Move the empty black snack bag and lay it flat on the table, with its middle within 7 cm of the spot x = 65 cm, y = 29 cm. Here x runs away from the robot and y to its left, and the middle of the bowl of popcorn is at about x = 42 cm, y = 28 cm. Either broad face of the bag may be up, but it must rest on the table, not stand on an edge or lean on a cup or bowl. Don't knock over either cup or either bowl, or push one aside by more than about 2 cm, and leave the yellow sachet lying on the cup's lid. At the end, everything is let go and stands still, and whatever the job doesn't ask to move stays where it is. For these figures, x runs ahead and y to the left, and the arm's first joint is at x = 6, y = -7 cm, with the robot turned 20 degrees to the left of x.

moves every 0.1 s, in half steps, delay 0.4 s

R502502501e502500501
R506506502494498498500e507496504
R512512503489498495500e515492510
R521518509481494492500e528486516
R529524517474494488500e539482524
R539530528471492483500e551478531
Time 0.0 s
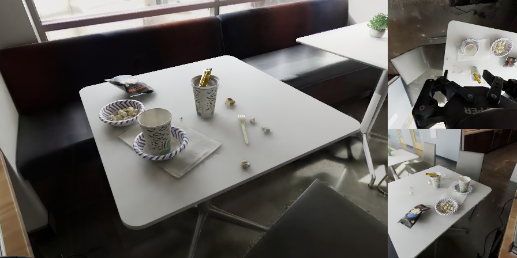C536 R470510369528596500441517579087e352442301

R547534538466488480500e562474541
R551538550463484476500e569474551
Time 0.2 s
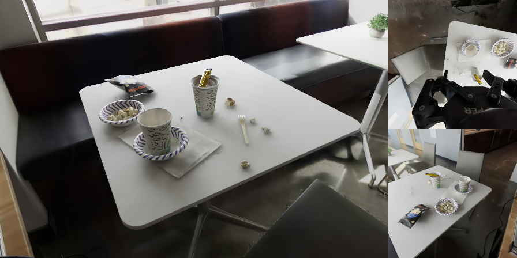C536 R470511369529596497440521577087e353442301

R552540566462478475500e578474559
R553544583461474472500e585476568
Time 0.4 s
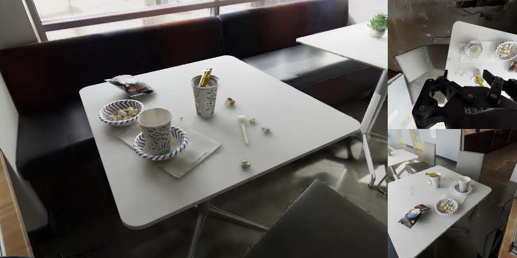C536 R472513369533594491439529574087e355440303

R551548601462468470500e589480576
R545554621463462468500e592484582
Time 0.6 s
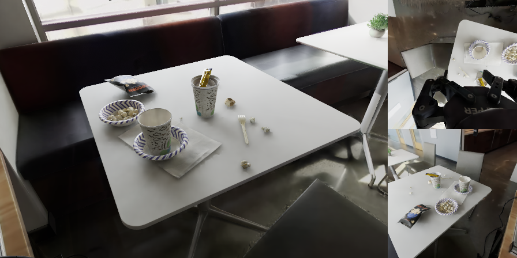C536 R475516372539591483438539568087e359439306

R533564639468456469500e593490588
R519572656472450470500e591498594
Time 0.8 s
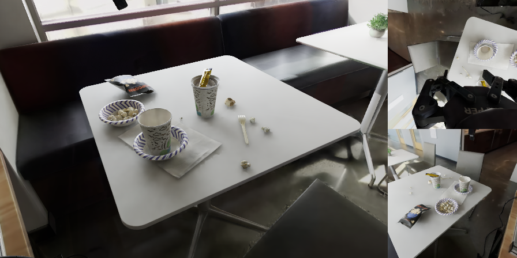C536 R478520376547585477436550558087e364437309

R503582670477444470500e589504597
R483592681482440473500e586512602
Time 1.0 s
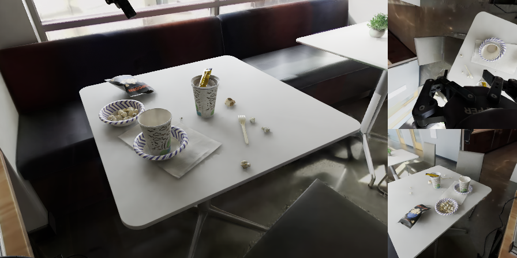C536 R481524384556579473436561546087e370436315

R460604687486436478500e582520605
R437612689489434483500e576526606
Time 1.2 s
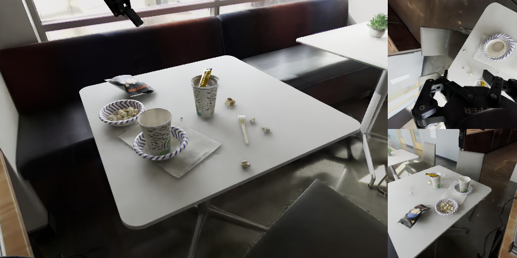C536 R482529394565571475436570532087e376435321

R416620684492434487500e569534606
R397626677496434492500e564538602
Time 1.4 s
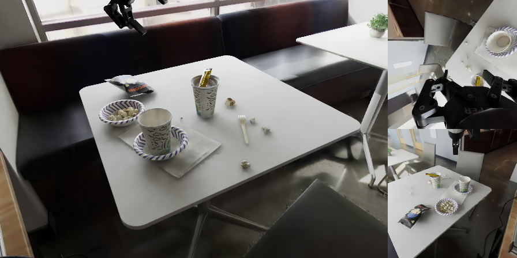C536 R481534403572566480437575521087e380436325

R381628666498434499500e558544601
R369628651501436503500e551546594
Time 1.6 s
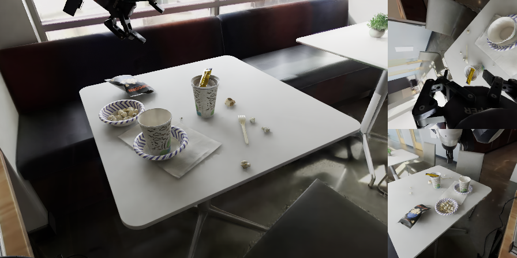C536 R477542417578561490439579506087e386437332

R361624634501440506500e542548588
R357616614502444508500e537548582
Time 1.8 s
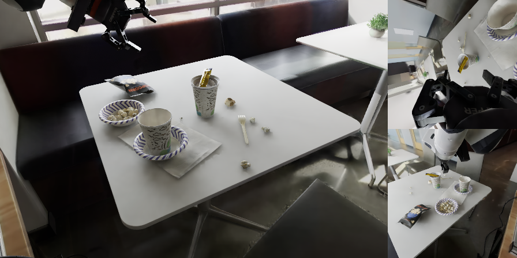C536 R468553433581558506443581489087e391439341

R359608596502448511500e531548573
R366596579504454512500e525544564
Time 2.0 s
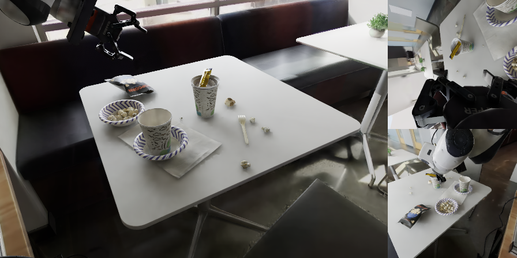C536 R458563444579558520446581478087e395442348

R381582563504460512500e520540554
R399566551504468512500e516534544
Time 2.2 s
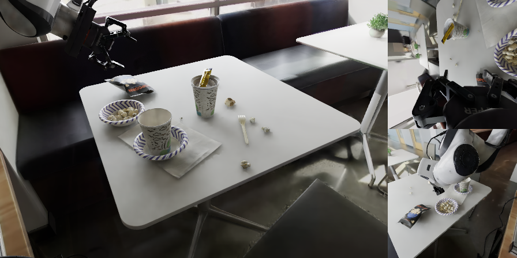C536 R449570450575559529448580472087e397445353

R421548539503476509500e511526534
R448530528504484508500e507518522
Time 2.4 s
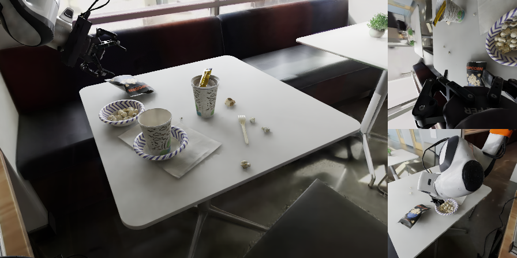C536 R435580458567561541451579463087e399449359

R472514520504490505500e504510512
R488504514504496505500
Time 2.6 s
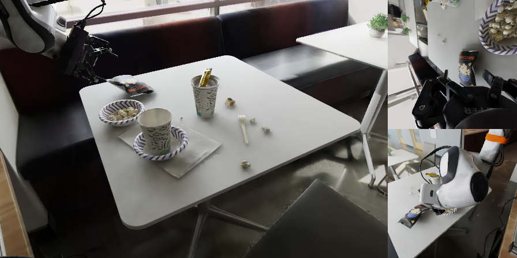C536 R427586461561563547453577458087e400451363

R495498511
R498496511
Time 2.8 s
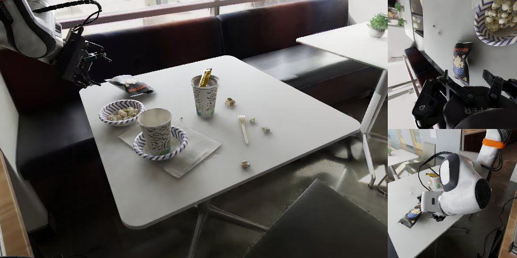C536 R423589463559564550453577456087e401453364

R499496509
R499496509
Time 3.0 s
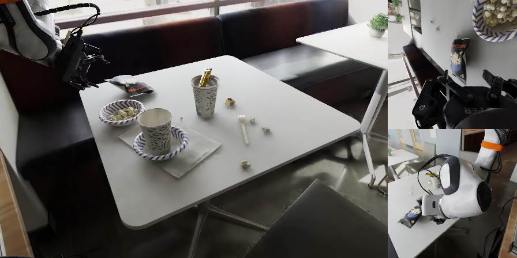C536 R421590463557565551454576455087e401454366

R498496506
R501498503
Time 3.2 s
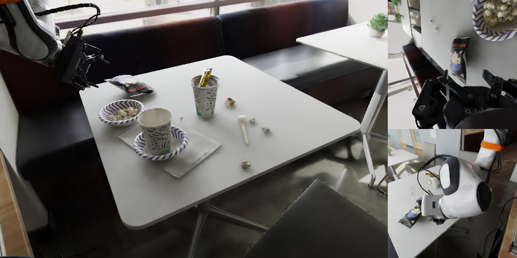C536 R420590464556565551454576455087e401454366

hold
hold
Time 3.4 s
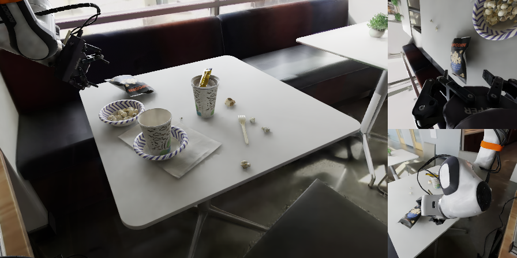C536 R420590464556565552453576455087e401454366

hold
hold
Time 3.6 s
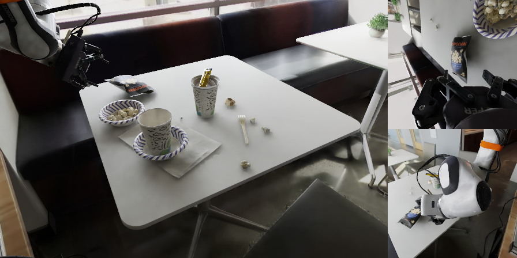C536 R420590465556565552453576456087e401454366

hold
hold
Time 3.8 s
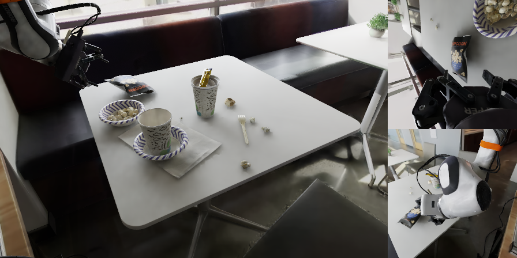C536 R420590465555565552453576456087e401454366

R514518512501496498480
R529536524501492498480
R542554535500488500482
R549568542497486501493
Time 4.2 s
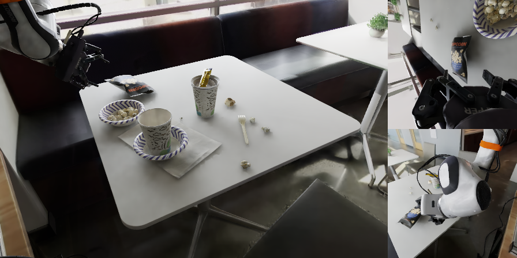C536 R420590465556565552453576456087e401454366

R548570546498490503500
R543564548498492503500
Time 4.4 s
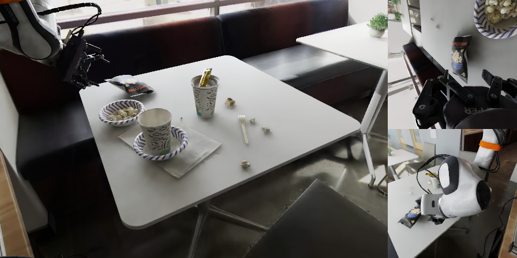C536 R421590466555564554454577456074e402455366

R533552541
R525542538
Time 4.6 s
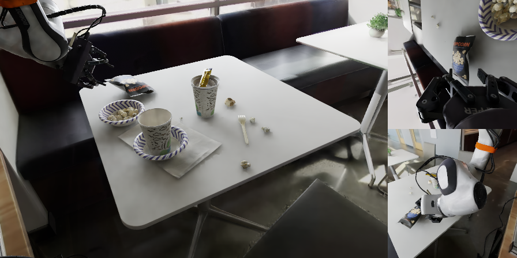C536 R424593467554563556456577454067e404457368

R520534532
R517526528
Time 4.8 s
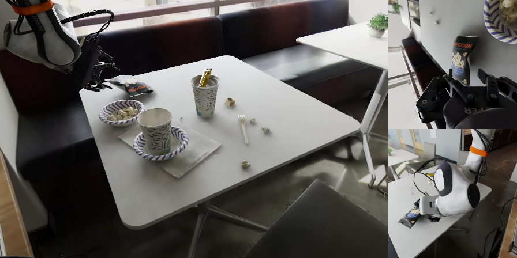C536 R428597470552564557458577453067e407460371

R513520520
R512518518
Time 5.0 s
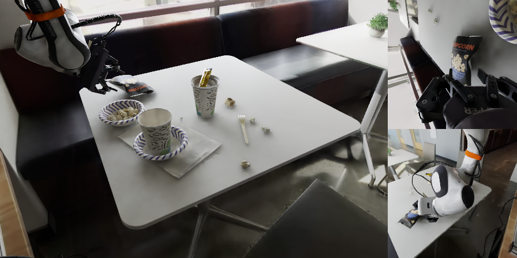C536 R430601473551564557458577452067e410464373

R512516515
R511514512
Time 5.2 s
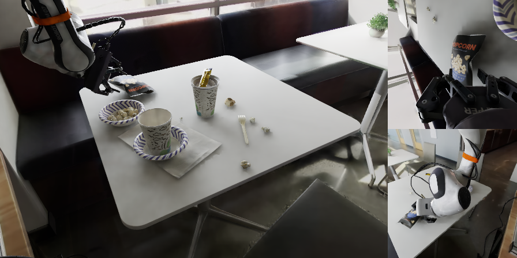C536 R432603475551564558457577453067e411467375

R509514511
R511512509
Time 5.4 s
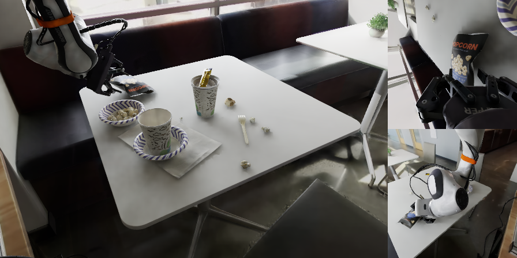C536 R433604476551564558457577453067e412468376

R507510507
R506510506
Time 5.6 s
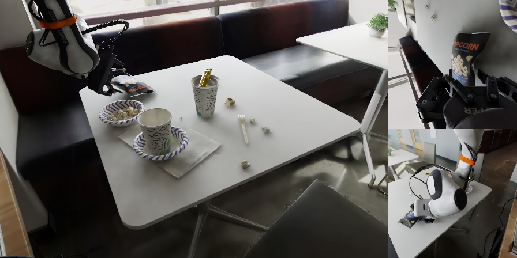C536 R433605477551564558456577453067e412469376

R505508503497498498460
R503508502497498498460
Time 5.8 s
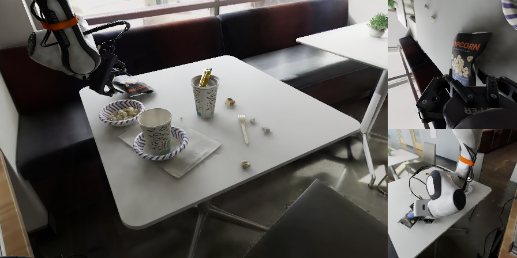C536 R434606478551564558456577453067e413470377

R503508502497498498460
R503508502497498498460
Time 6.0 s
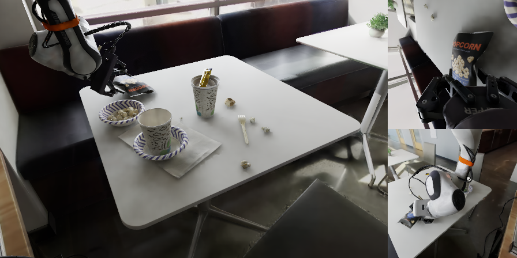C536 R434606478551564558456577453067e413471377

R503506502497498498460
R504506501497498498460
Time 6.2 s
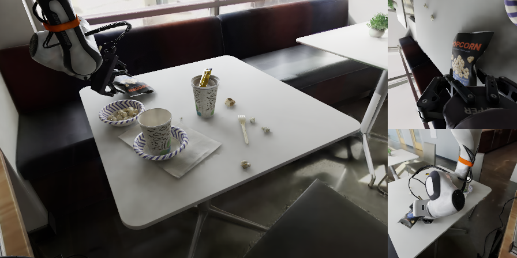C536 R434607479551564558456577453054e413471377

R504506501497498498460
R504506501497498498460
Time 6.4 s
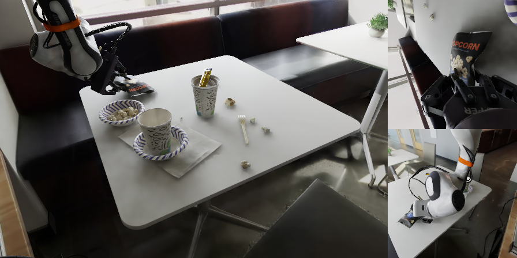C536 R434607479551564558456577453043e413471377

R504506501
R503506499
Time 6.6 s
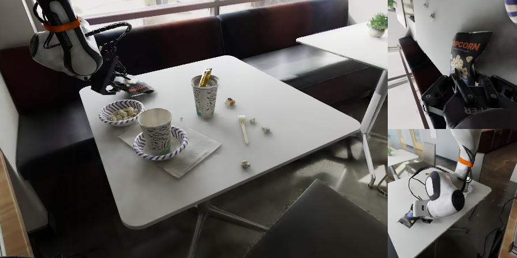C536 R434607479551564558456577453042e413471377

R501506498
R499504497
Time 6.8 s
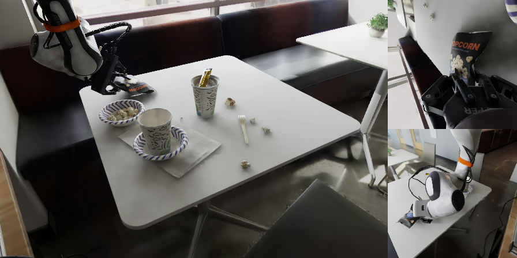C536 R434607479551564558457577453042e413471377

R498504496
R498504496
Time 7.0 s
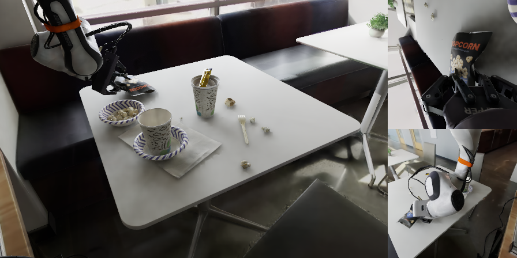C536 R435607479551564558457577452042e413471377

R498504496
R498504496
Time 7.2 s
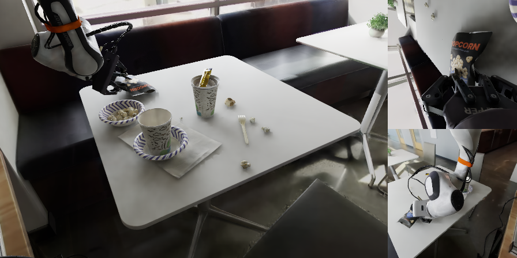C536 R435607479551564558458577452042e414472377

R497504498
R508490496
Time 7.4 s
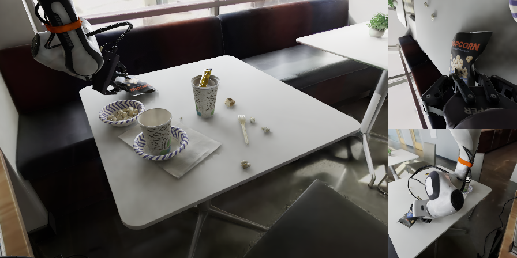C536 R435607479551564558458577452042e414472377

R519474493
R535456487500504500490
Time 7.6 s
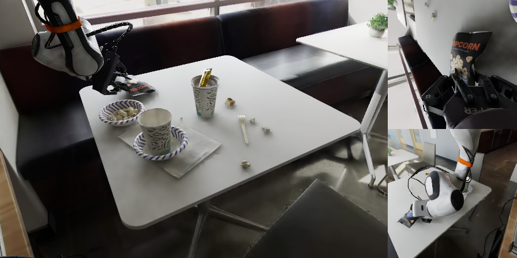C536 R435607479551564558457577452041e414472377

R548440482500508500490
R560428478500522500490
R565418474500534500490
R553424475501538498490
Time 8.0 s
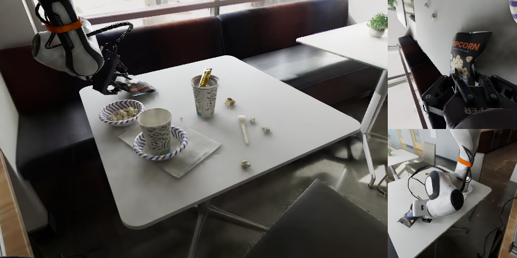C536 R436607479551564557457577452041e414472377

R544432477502538497490
R540442476502538494490
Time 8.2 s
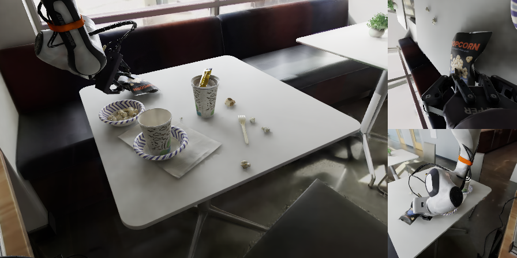C536 R441605477553565555455576454041e416470375

R535450475502538494490
R534454477502540494490
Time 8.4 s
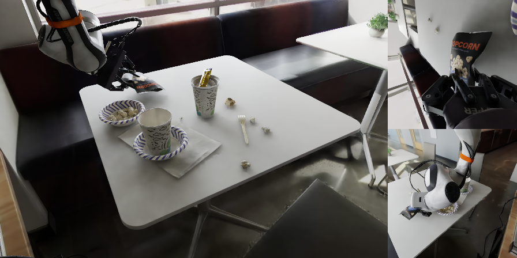C536 R446601476557566549449575458041e415469374

R535454480502542494490
R536454485502544494490
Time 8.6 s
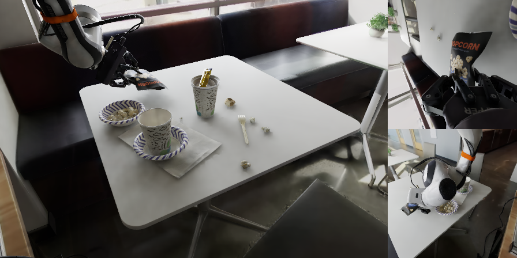C536 R449599474561566543445575463041e415467373

R537456488503544492490
R537462491503544492490
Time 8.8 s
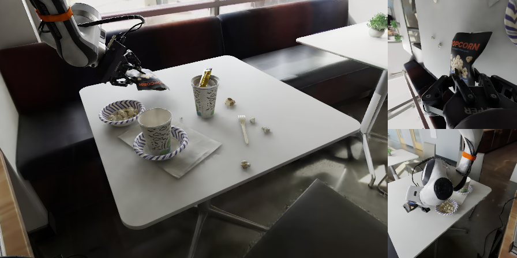C536 R452598472565567536441574468041e414467373

R537470491502544494490
R536478493502544494490
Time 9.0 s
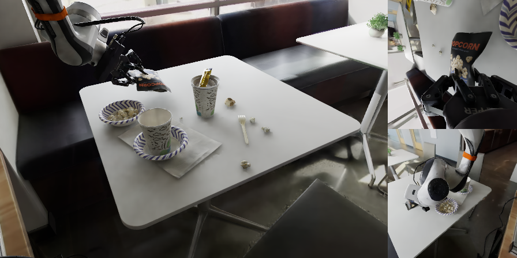C536 R454598470568567530439574473041e414467373

R537484495501544496490
R537488495501542496490
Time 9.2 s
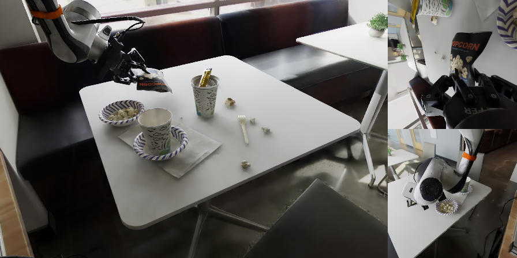C536 R457596469571566522437575480041e413467374

R535490497501540496490
R535490497502538494490
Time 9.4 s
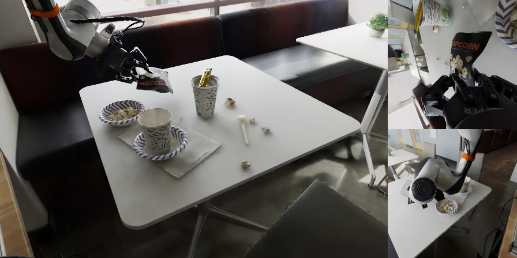C536 R460595467574566514435575487041e413468375

R534490499502536494490
R542498494502538494490
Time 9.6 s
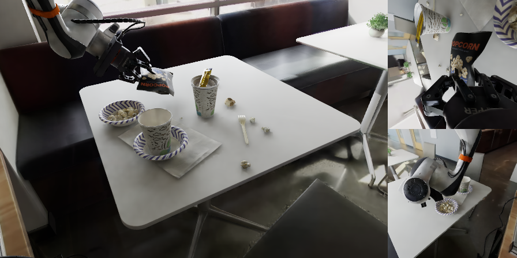C536 R463595465575566505434575494041e413470376

R553504489503542495490
R541500496503532495490
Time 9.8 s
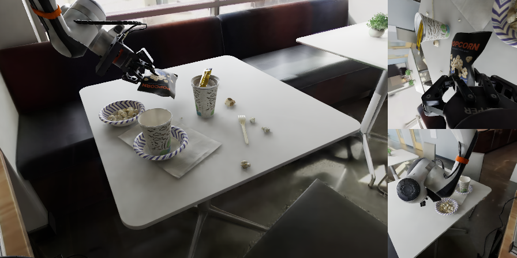C536 R465596463575566497434575500041e414472377

R540506498504522493490
R535510497504514493490
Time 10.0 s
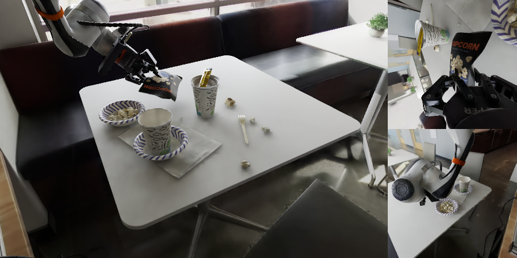C536 R468597462575566491434575506041e415474379

R535510494504512493490
R527500499504510493490
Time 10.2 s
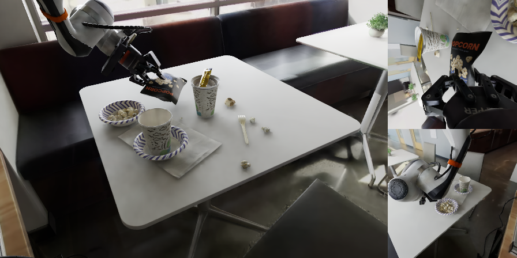C536 R472599460573566483435575511041e416477380

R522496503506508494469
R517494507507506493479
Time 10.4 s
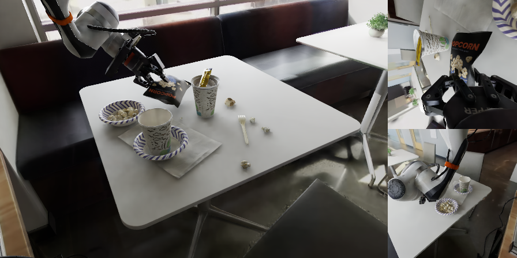C536 R474601459572566480435575514041e417480381

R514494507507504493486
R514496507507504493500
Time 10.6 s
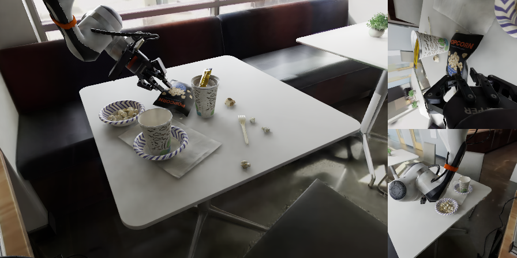C536 R476604458572566479436575514026e418482382

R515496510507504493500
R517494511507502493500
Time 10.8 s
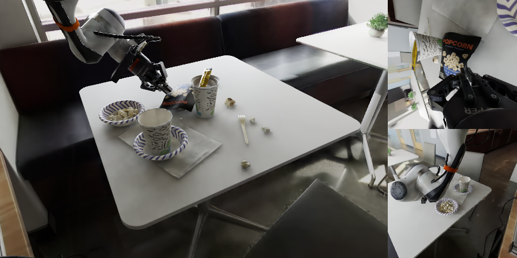C536 R478605457572566477436575515003e419484382

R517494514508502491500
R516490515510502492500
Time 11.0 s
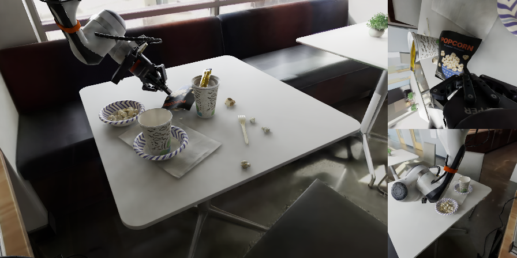C536 R478606457572566477436575515000e419484382

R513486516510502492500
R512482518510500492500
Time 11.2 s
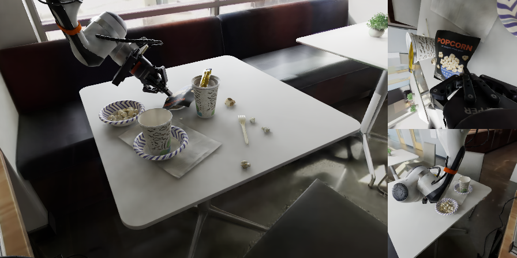C536 R479608456571566476436575515000e419485383

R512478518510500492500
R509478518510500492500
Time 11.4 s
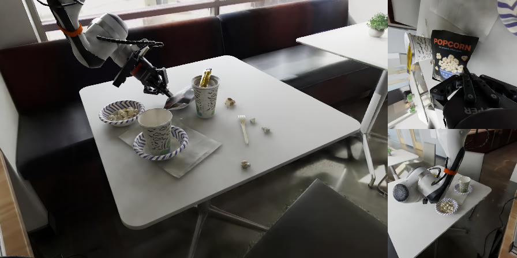C536 R479609455571566476436575515000e420486383

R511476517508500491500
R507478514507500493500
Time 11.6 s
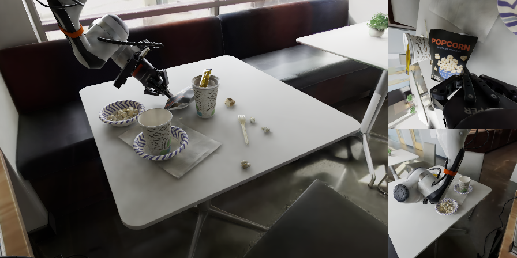C536 R479610455571566476436575515000e420487383

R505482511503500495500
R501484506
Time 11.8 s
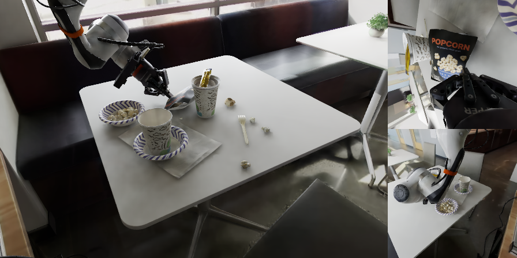C536 R480610456571566476436575515000e420487383

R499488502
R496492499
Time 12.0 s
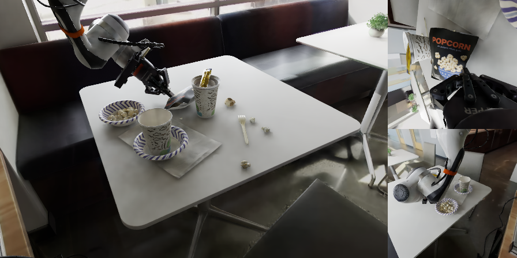C536 R480609457572566477437576517000e420487383

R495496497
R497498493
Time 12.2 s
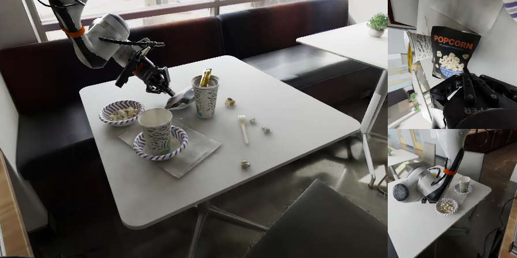C536 R481608457573565478438576518000e420487383

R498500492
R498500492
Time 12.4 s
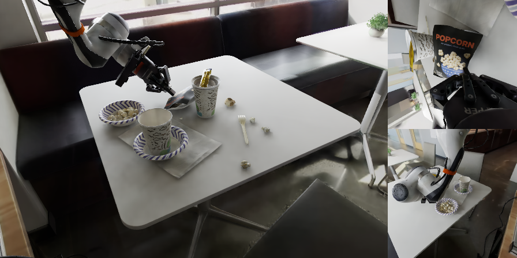C536 R481607458573564478438577518000e419486383

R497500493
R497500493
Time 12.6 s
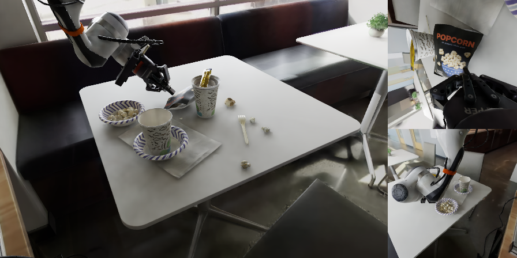C536 R481607459574564479438577518000e419486383

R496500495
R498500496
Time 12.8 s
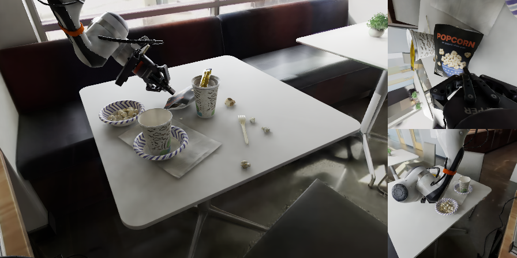C536 R481607458574564478439577518000e419486383

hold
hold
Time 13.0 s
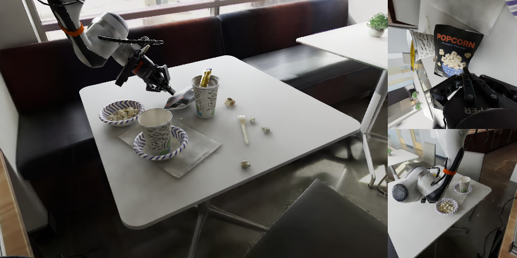C536 R481607458574564478438577518000e419486383

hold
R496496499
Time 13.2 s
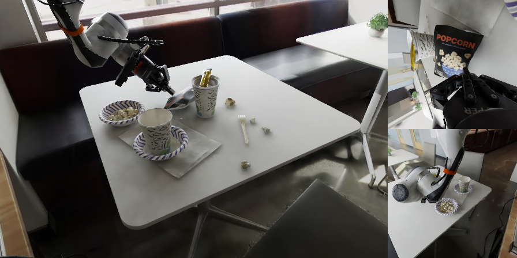C536 R481607458574564478438577518000e419486383

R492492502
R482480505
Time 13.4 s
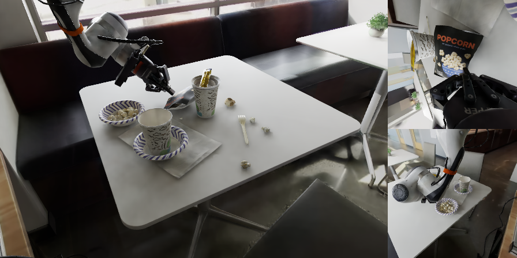C536 R481607458574564478438577518000e419486383

R471470507
R459456511500500500540
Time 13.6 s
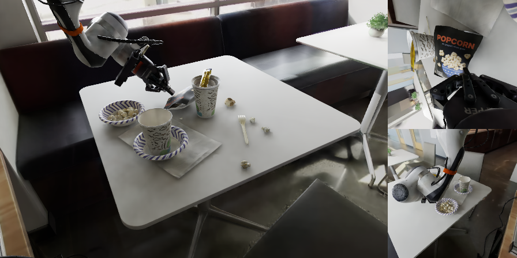C536 R481607458573564478438577518000e418486383

R451442513498500499540
R449432512498500499540
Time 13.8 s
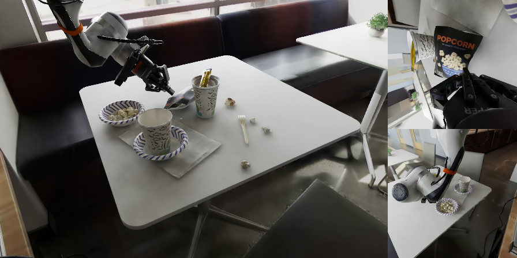C536 R480606458573565478438576518000e418485383

R451426513498498499538
R458422508497498498528
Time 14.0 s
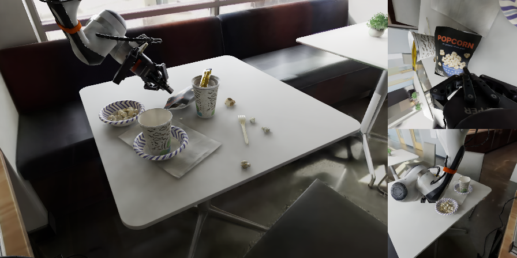C536 R478604459573565478438576519002e418483383

R465420506496498499519
R478444500496498499509
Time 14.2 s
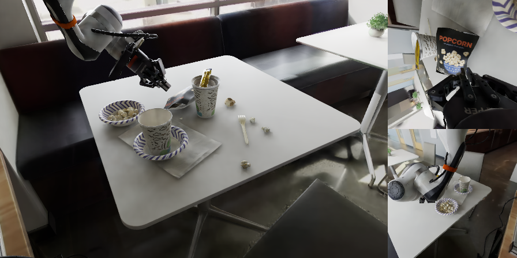C536 R476601460573565478438576519016e416482382

R488466499
R495486497494496501500
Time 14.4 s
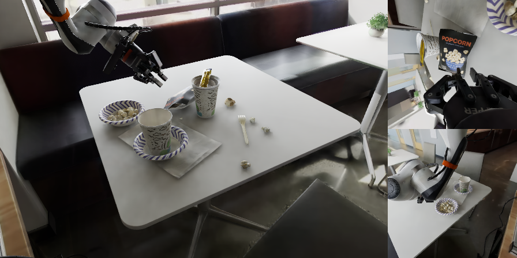C536 R472596461573565479438576520035e415478381

R499498497494496501500
R498502499494498501500
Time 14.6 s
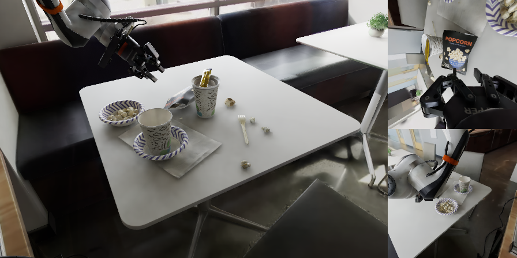C536 R469590462573565479439576521050e413475380

hold
hold
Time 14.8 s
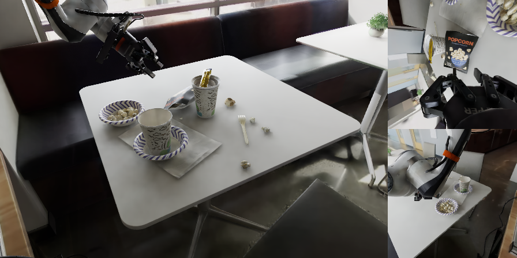C536 R468587462573565479439576521050e412473379

R501500506
R501500506
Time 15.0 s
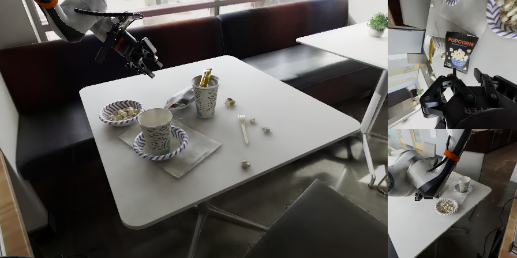C536 R468587461573564479439576520050e412473379

R501500506
R501500506
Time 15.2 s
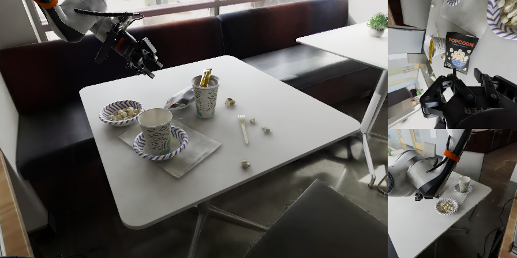C536 R468587461573564478439577519050e412473379

R501502506
R499502504
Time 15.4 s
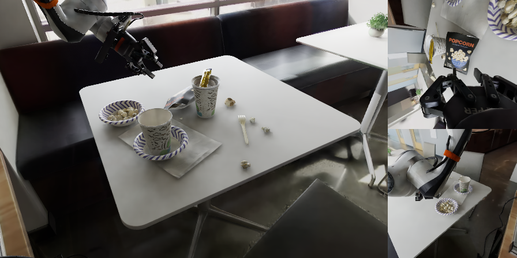C536 R468587461574564478438577518050e412473379

R501504503
R501506503
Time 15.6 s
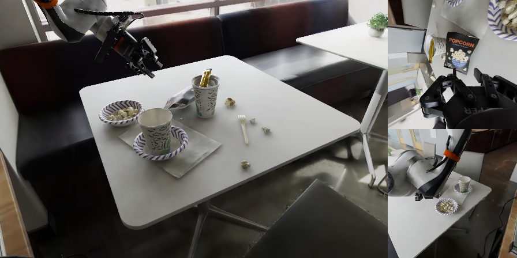C536 R468587461573564478438577518050e412473379

R502506501
R502506501
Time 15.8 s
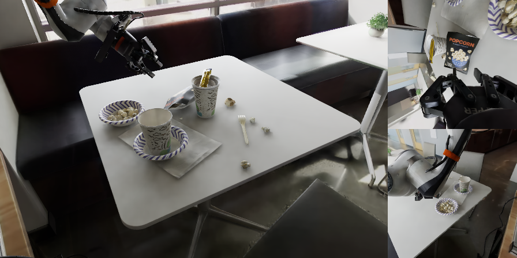C536 R468587461573564478438577518050e412473379

hold
hold
hold
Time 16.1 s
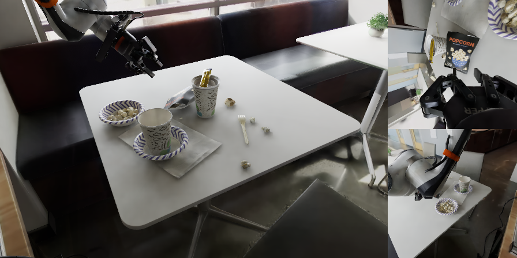C536 R468587461573564478438577518050e412473379

hold
hold
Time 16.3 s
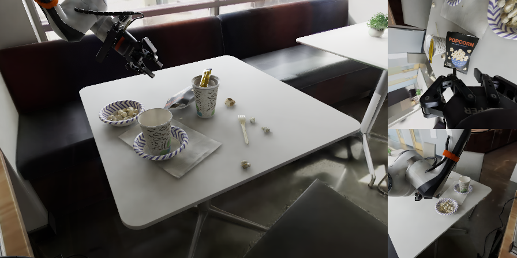C536 R468587461573564478438576518050e412473380

R509498475500498500468
R520498448501496503468
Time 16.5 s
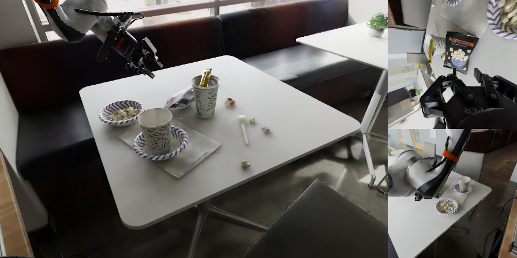C536 R468588461573564478438576519050e412474380

R529498423501492506470
R534496409503486509481
R534490402504482512491
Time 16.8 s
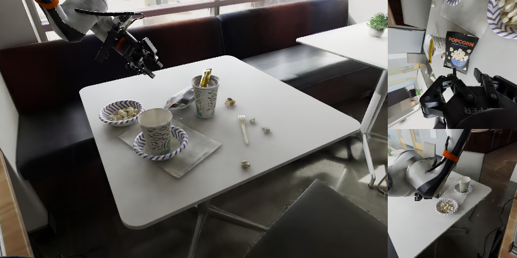C536 R469588461573564478438576519047e412474380

R531486398506478513500
R528486396506476516500
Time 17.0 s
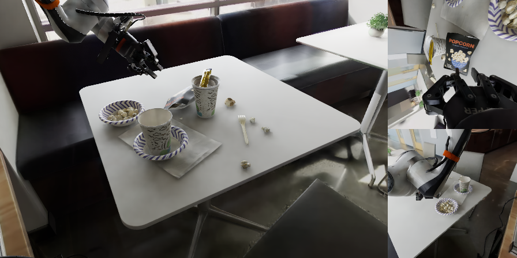C536 R470589458572565477437576518027e414472378

R524490396506476516500
R524494396506476516500
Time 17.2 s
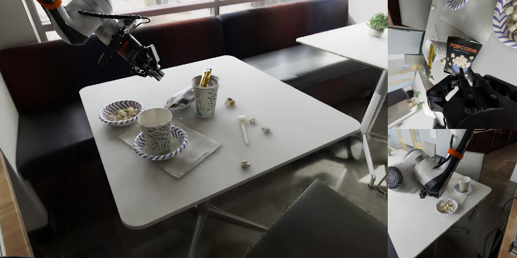C536 R474590452571568479435574517017e416469374

R522498397504476515500
R525504401503478514500
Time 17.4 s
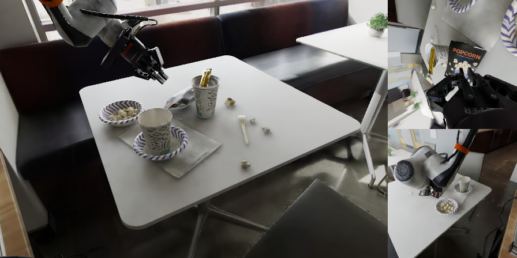C536 R476590448569570482432572516018e417466370

R525508404504482512500
R529518413503486509500
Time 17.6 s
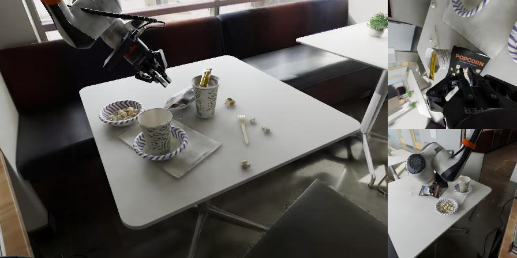C536 R479590441567573486428568513018e418462365

R533526421503490507500
R535540439502492504500
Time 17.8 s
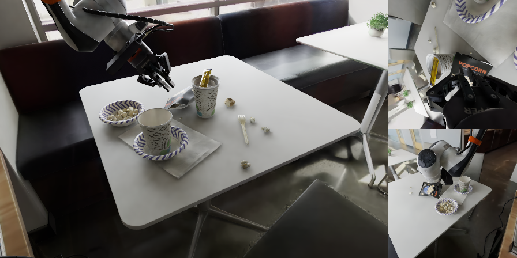C536 R483591433564576490424565510018e420458359

R539550456503494502500
R532556478505496503500
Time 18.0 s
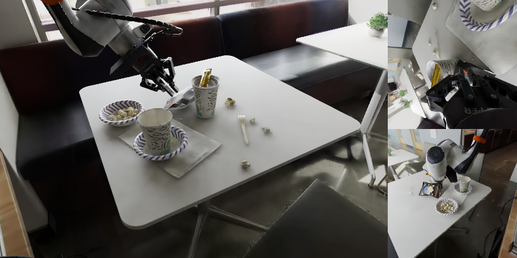C536 R486592429563577492423563508018e421457357

R529558493506498502500
R523548505508498503500
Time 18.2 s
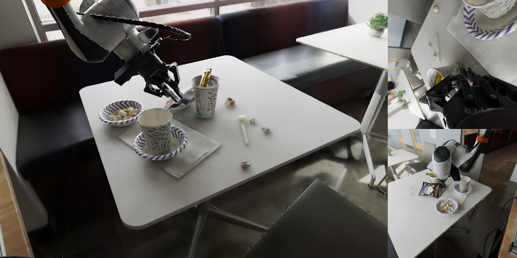C536 R491595422562578493422562506018e423457355

R517538511508500503500
R507524519508500503500
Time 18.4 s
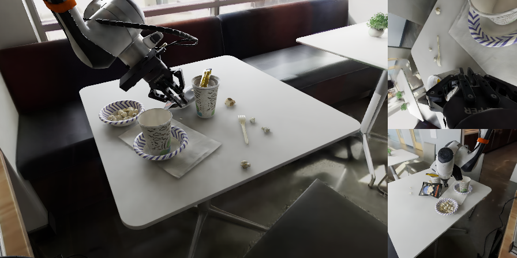C536 R493597419562578493422563504018e424458354

R500514526508500503500
R492508533506498502500
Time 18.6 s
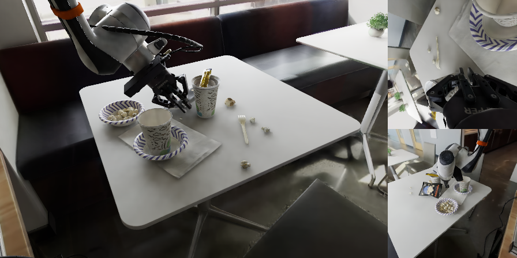C536 R495601418562578493422562504018e426461355

R487506542506498502500
R482506548
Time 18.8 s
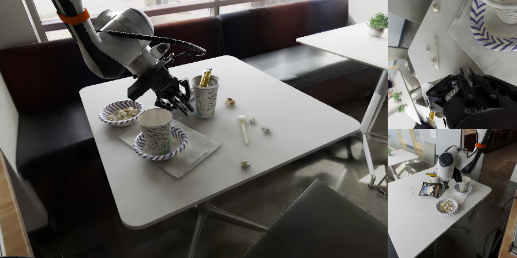C536 R497604419562578493422562504018e428463356

R480506552
R481506550
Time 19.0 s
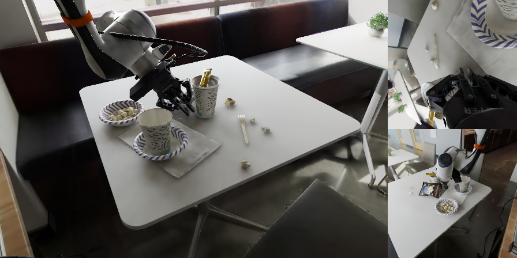C536 R498604421562578493422562505018e429464357

R481506550
R485506545
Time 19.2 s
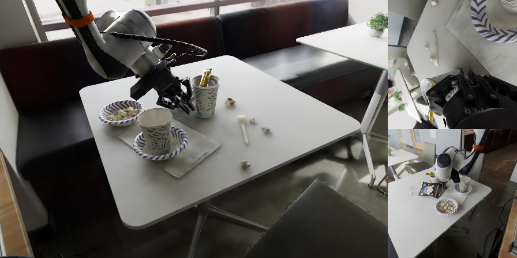C536 R497604423562578494422562505018e429465357

R487506542
R490506534
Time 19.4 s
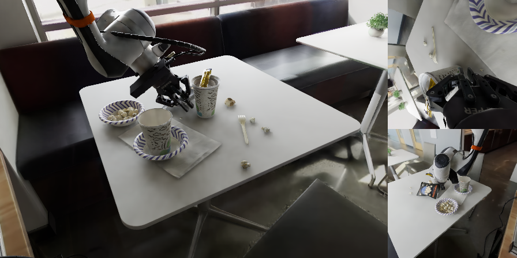C536 R496604428562579496421562505018e429466359

R491506528
R486498510
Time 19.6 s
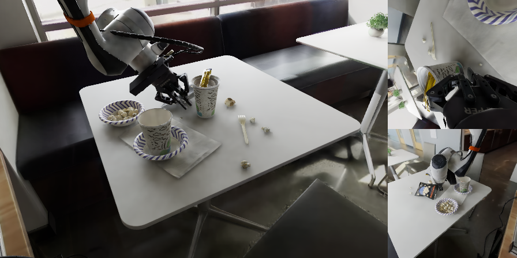C536 R495604432562579496421562506018e429467360

R482490495
R468472486
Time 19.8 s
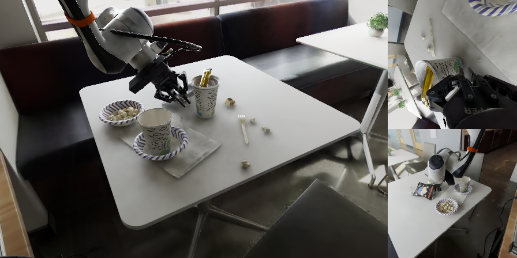C536 R494604434562579496421562506018e429468361

R456454483
R442432483
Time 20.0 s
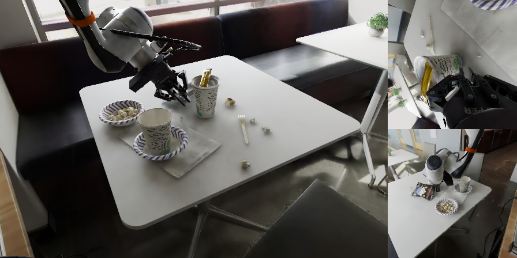C536 R494604436561579496421562506018e429468362

R433418485
R433414492498500499540
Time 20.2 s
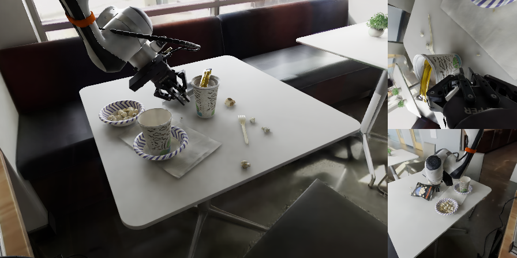C536 R493604437561579496421561506018e429468362

R436416496497500498540
R438426507497500498540
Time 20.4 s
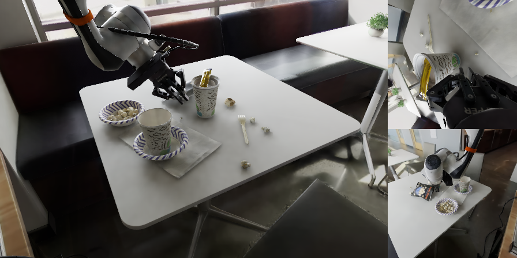C536 R491602437561579496421561506018e427466362

R440434515497500498535
R454454508498500499526
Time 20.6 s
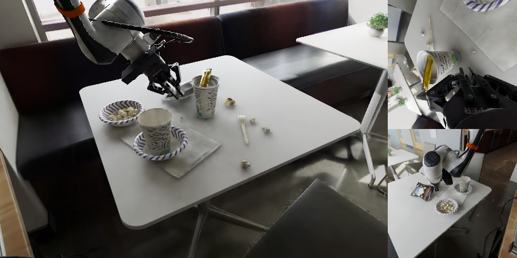C536 R486596439561580496421561506020e424463360

R470472495498500499516
R484486485498500499507
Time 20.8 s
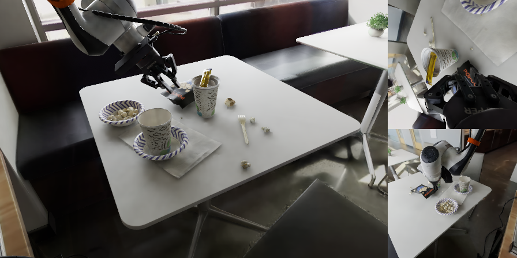C536 R484592440561579496421561506034e422460360

R493492478
R493494478
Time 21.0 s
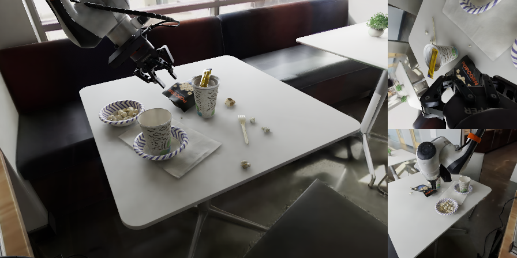C536 R479587443561579496421561506058e419458359

R492492480
R493492481
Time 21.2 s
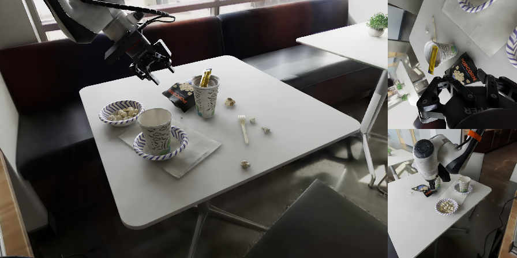C536 R478586444561579496421561506065e418458359

R496490488
R497492493
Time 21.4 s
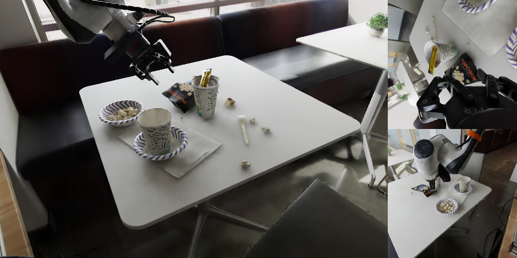C536 R478586444561579496421561506065e418457359

R498496499
R498500503
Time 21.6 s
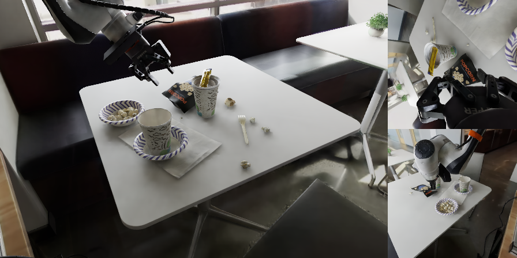C536 R477586443561579495421561506065e418457359

R498504506
R498506506
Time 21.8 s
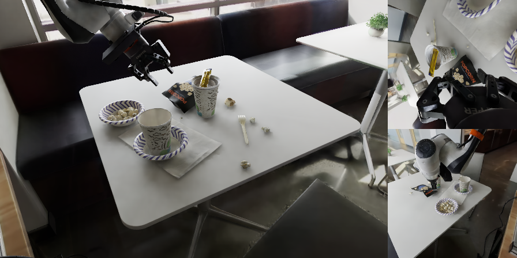C536 R477585441561579495421562506065e417456358

R498506506
R499504504
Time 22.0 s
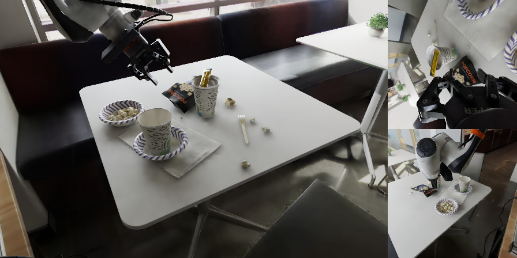C536 R477585441562578495422562506065e416455358

R499504504
R501504503
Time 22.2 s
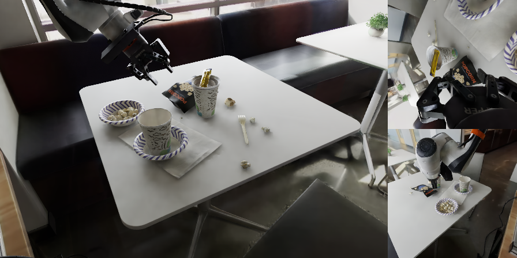C536 R477585441562579495422562506065e416455358

R501504503
R501504503
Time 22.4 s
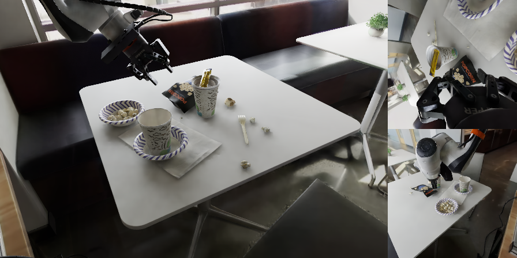C536 R477585441562579495422562506065e416455358

R501504503
R501504503
R501504503
R501504503
R502502504
R502500504
R502498504
R502498504
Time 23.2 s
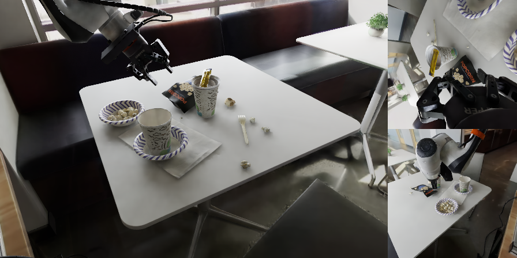C536 R477585441561579495421561505065e416455358

hold
hold
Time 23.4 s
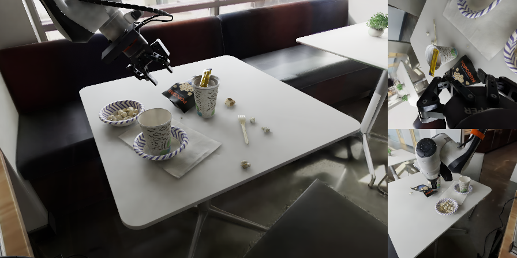C536 R477585441561579495421561506065e416456358

done
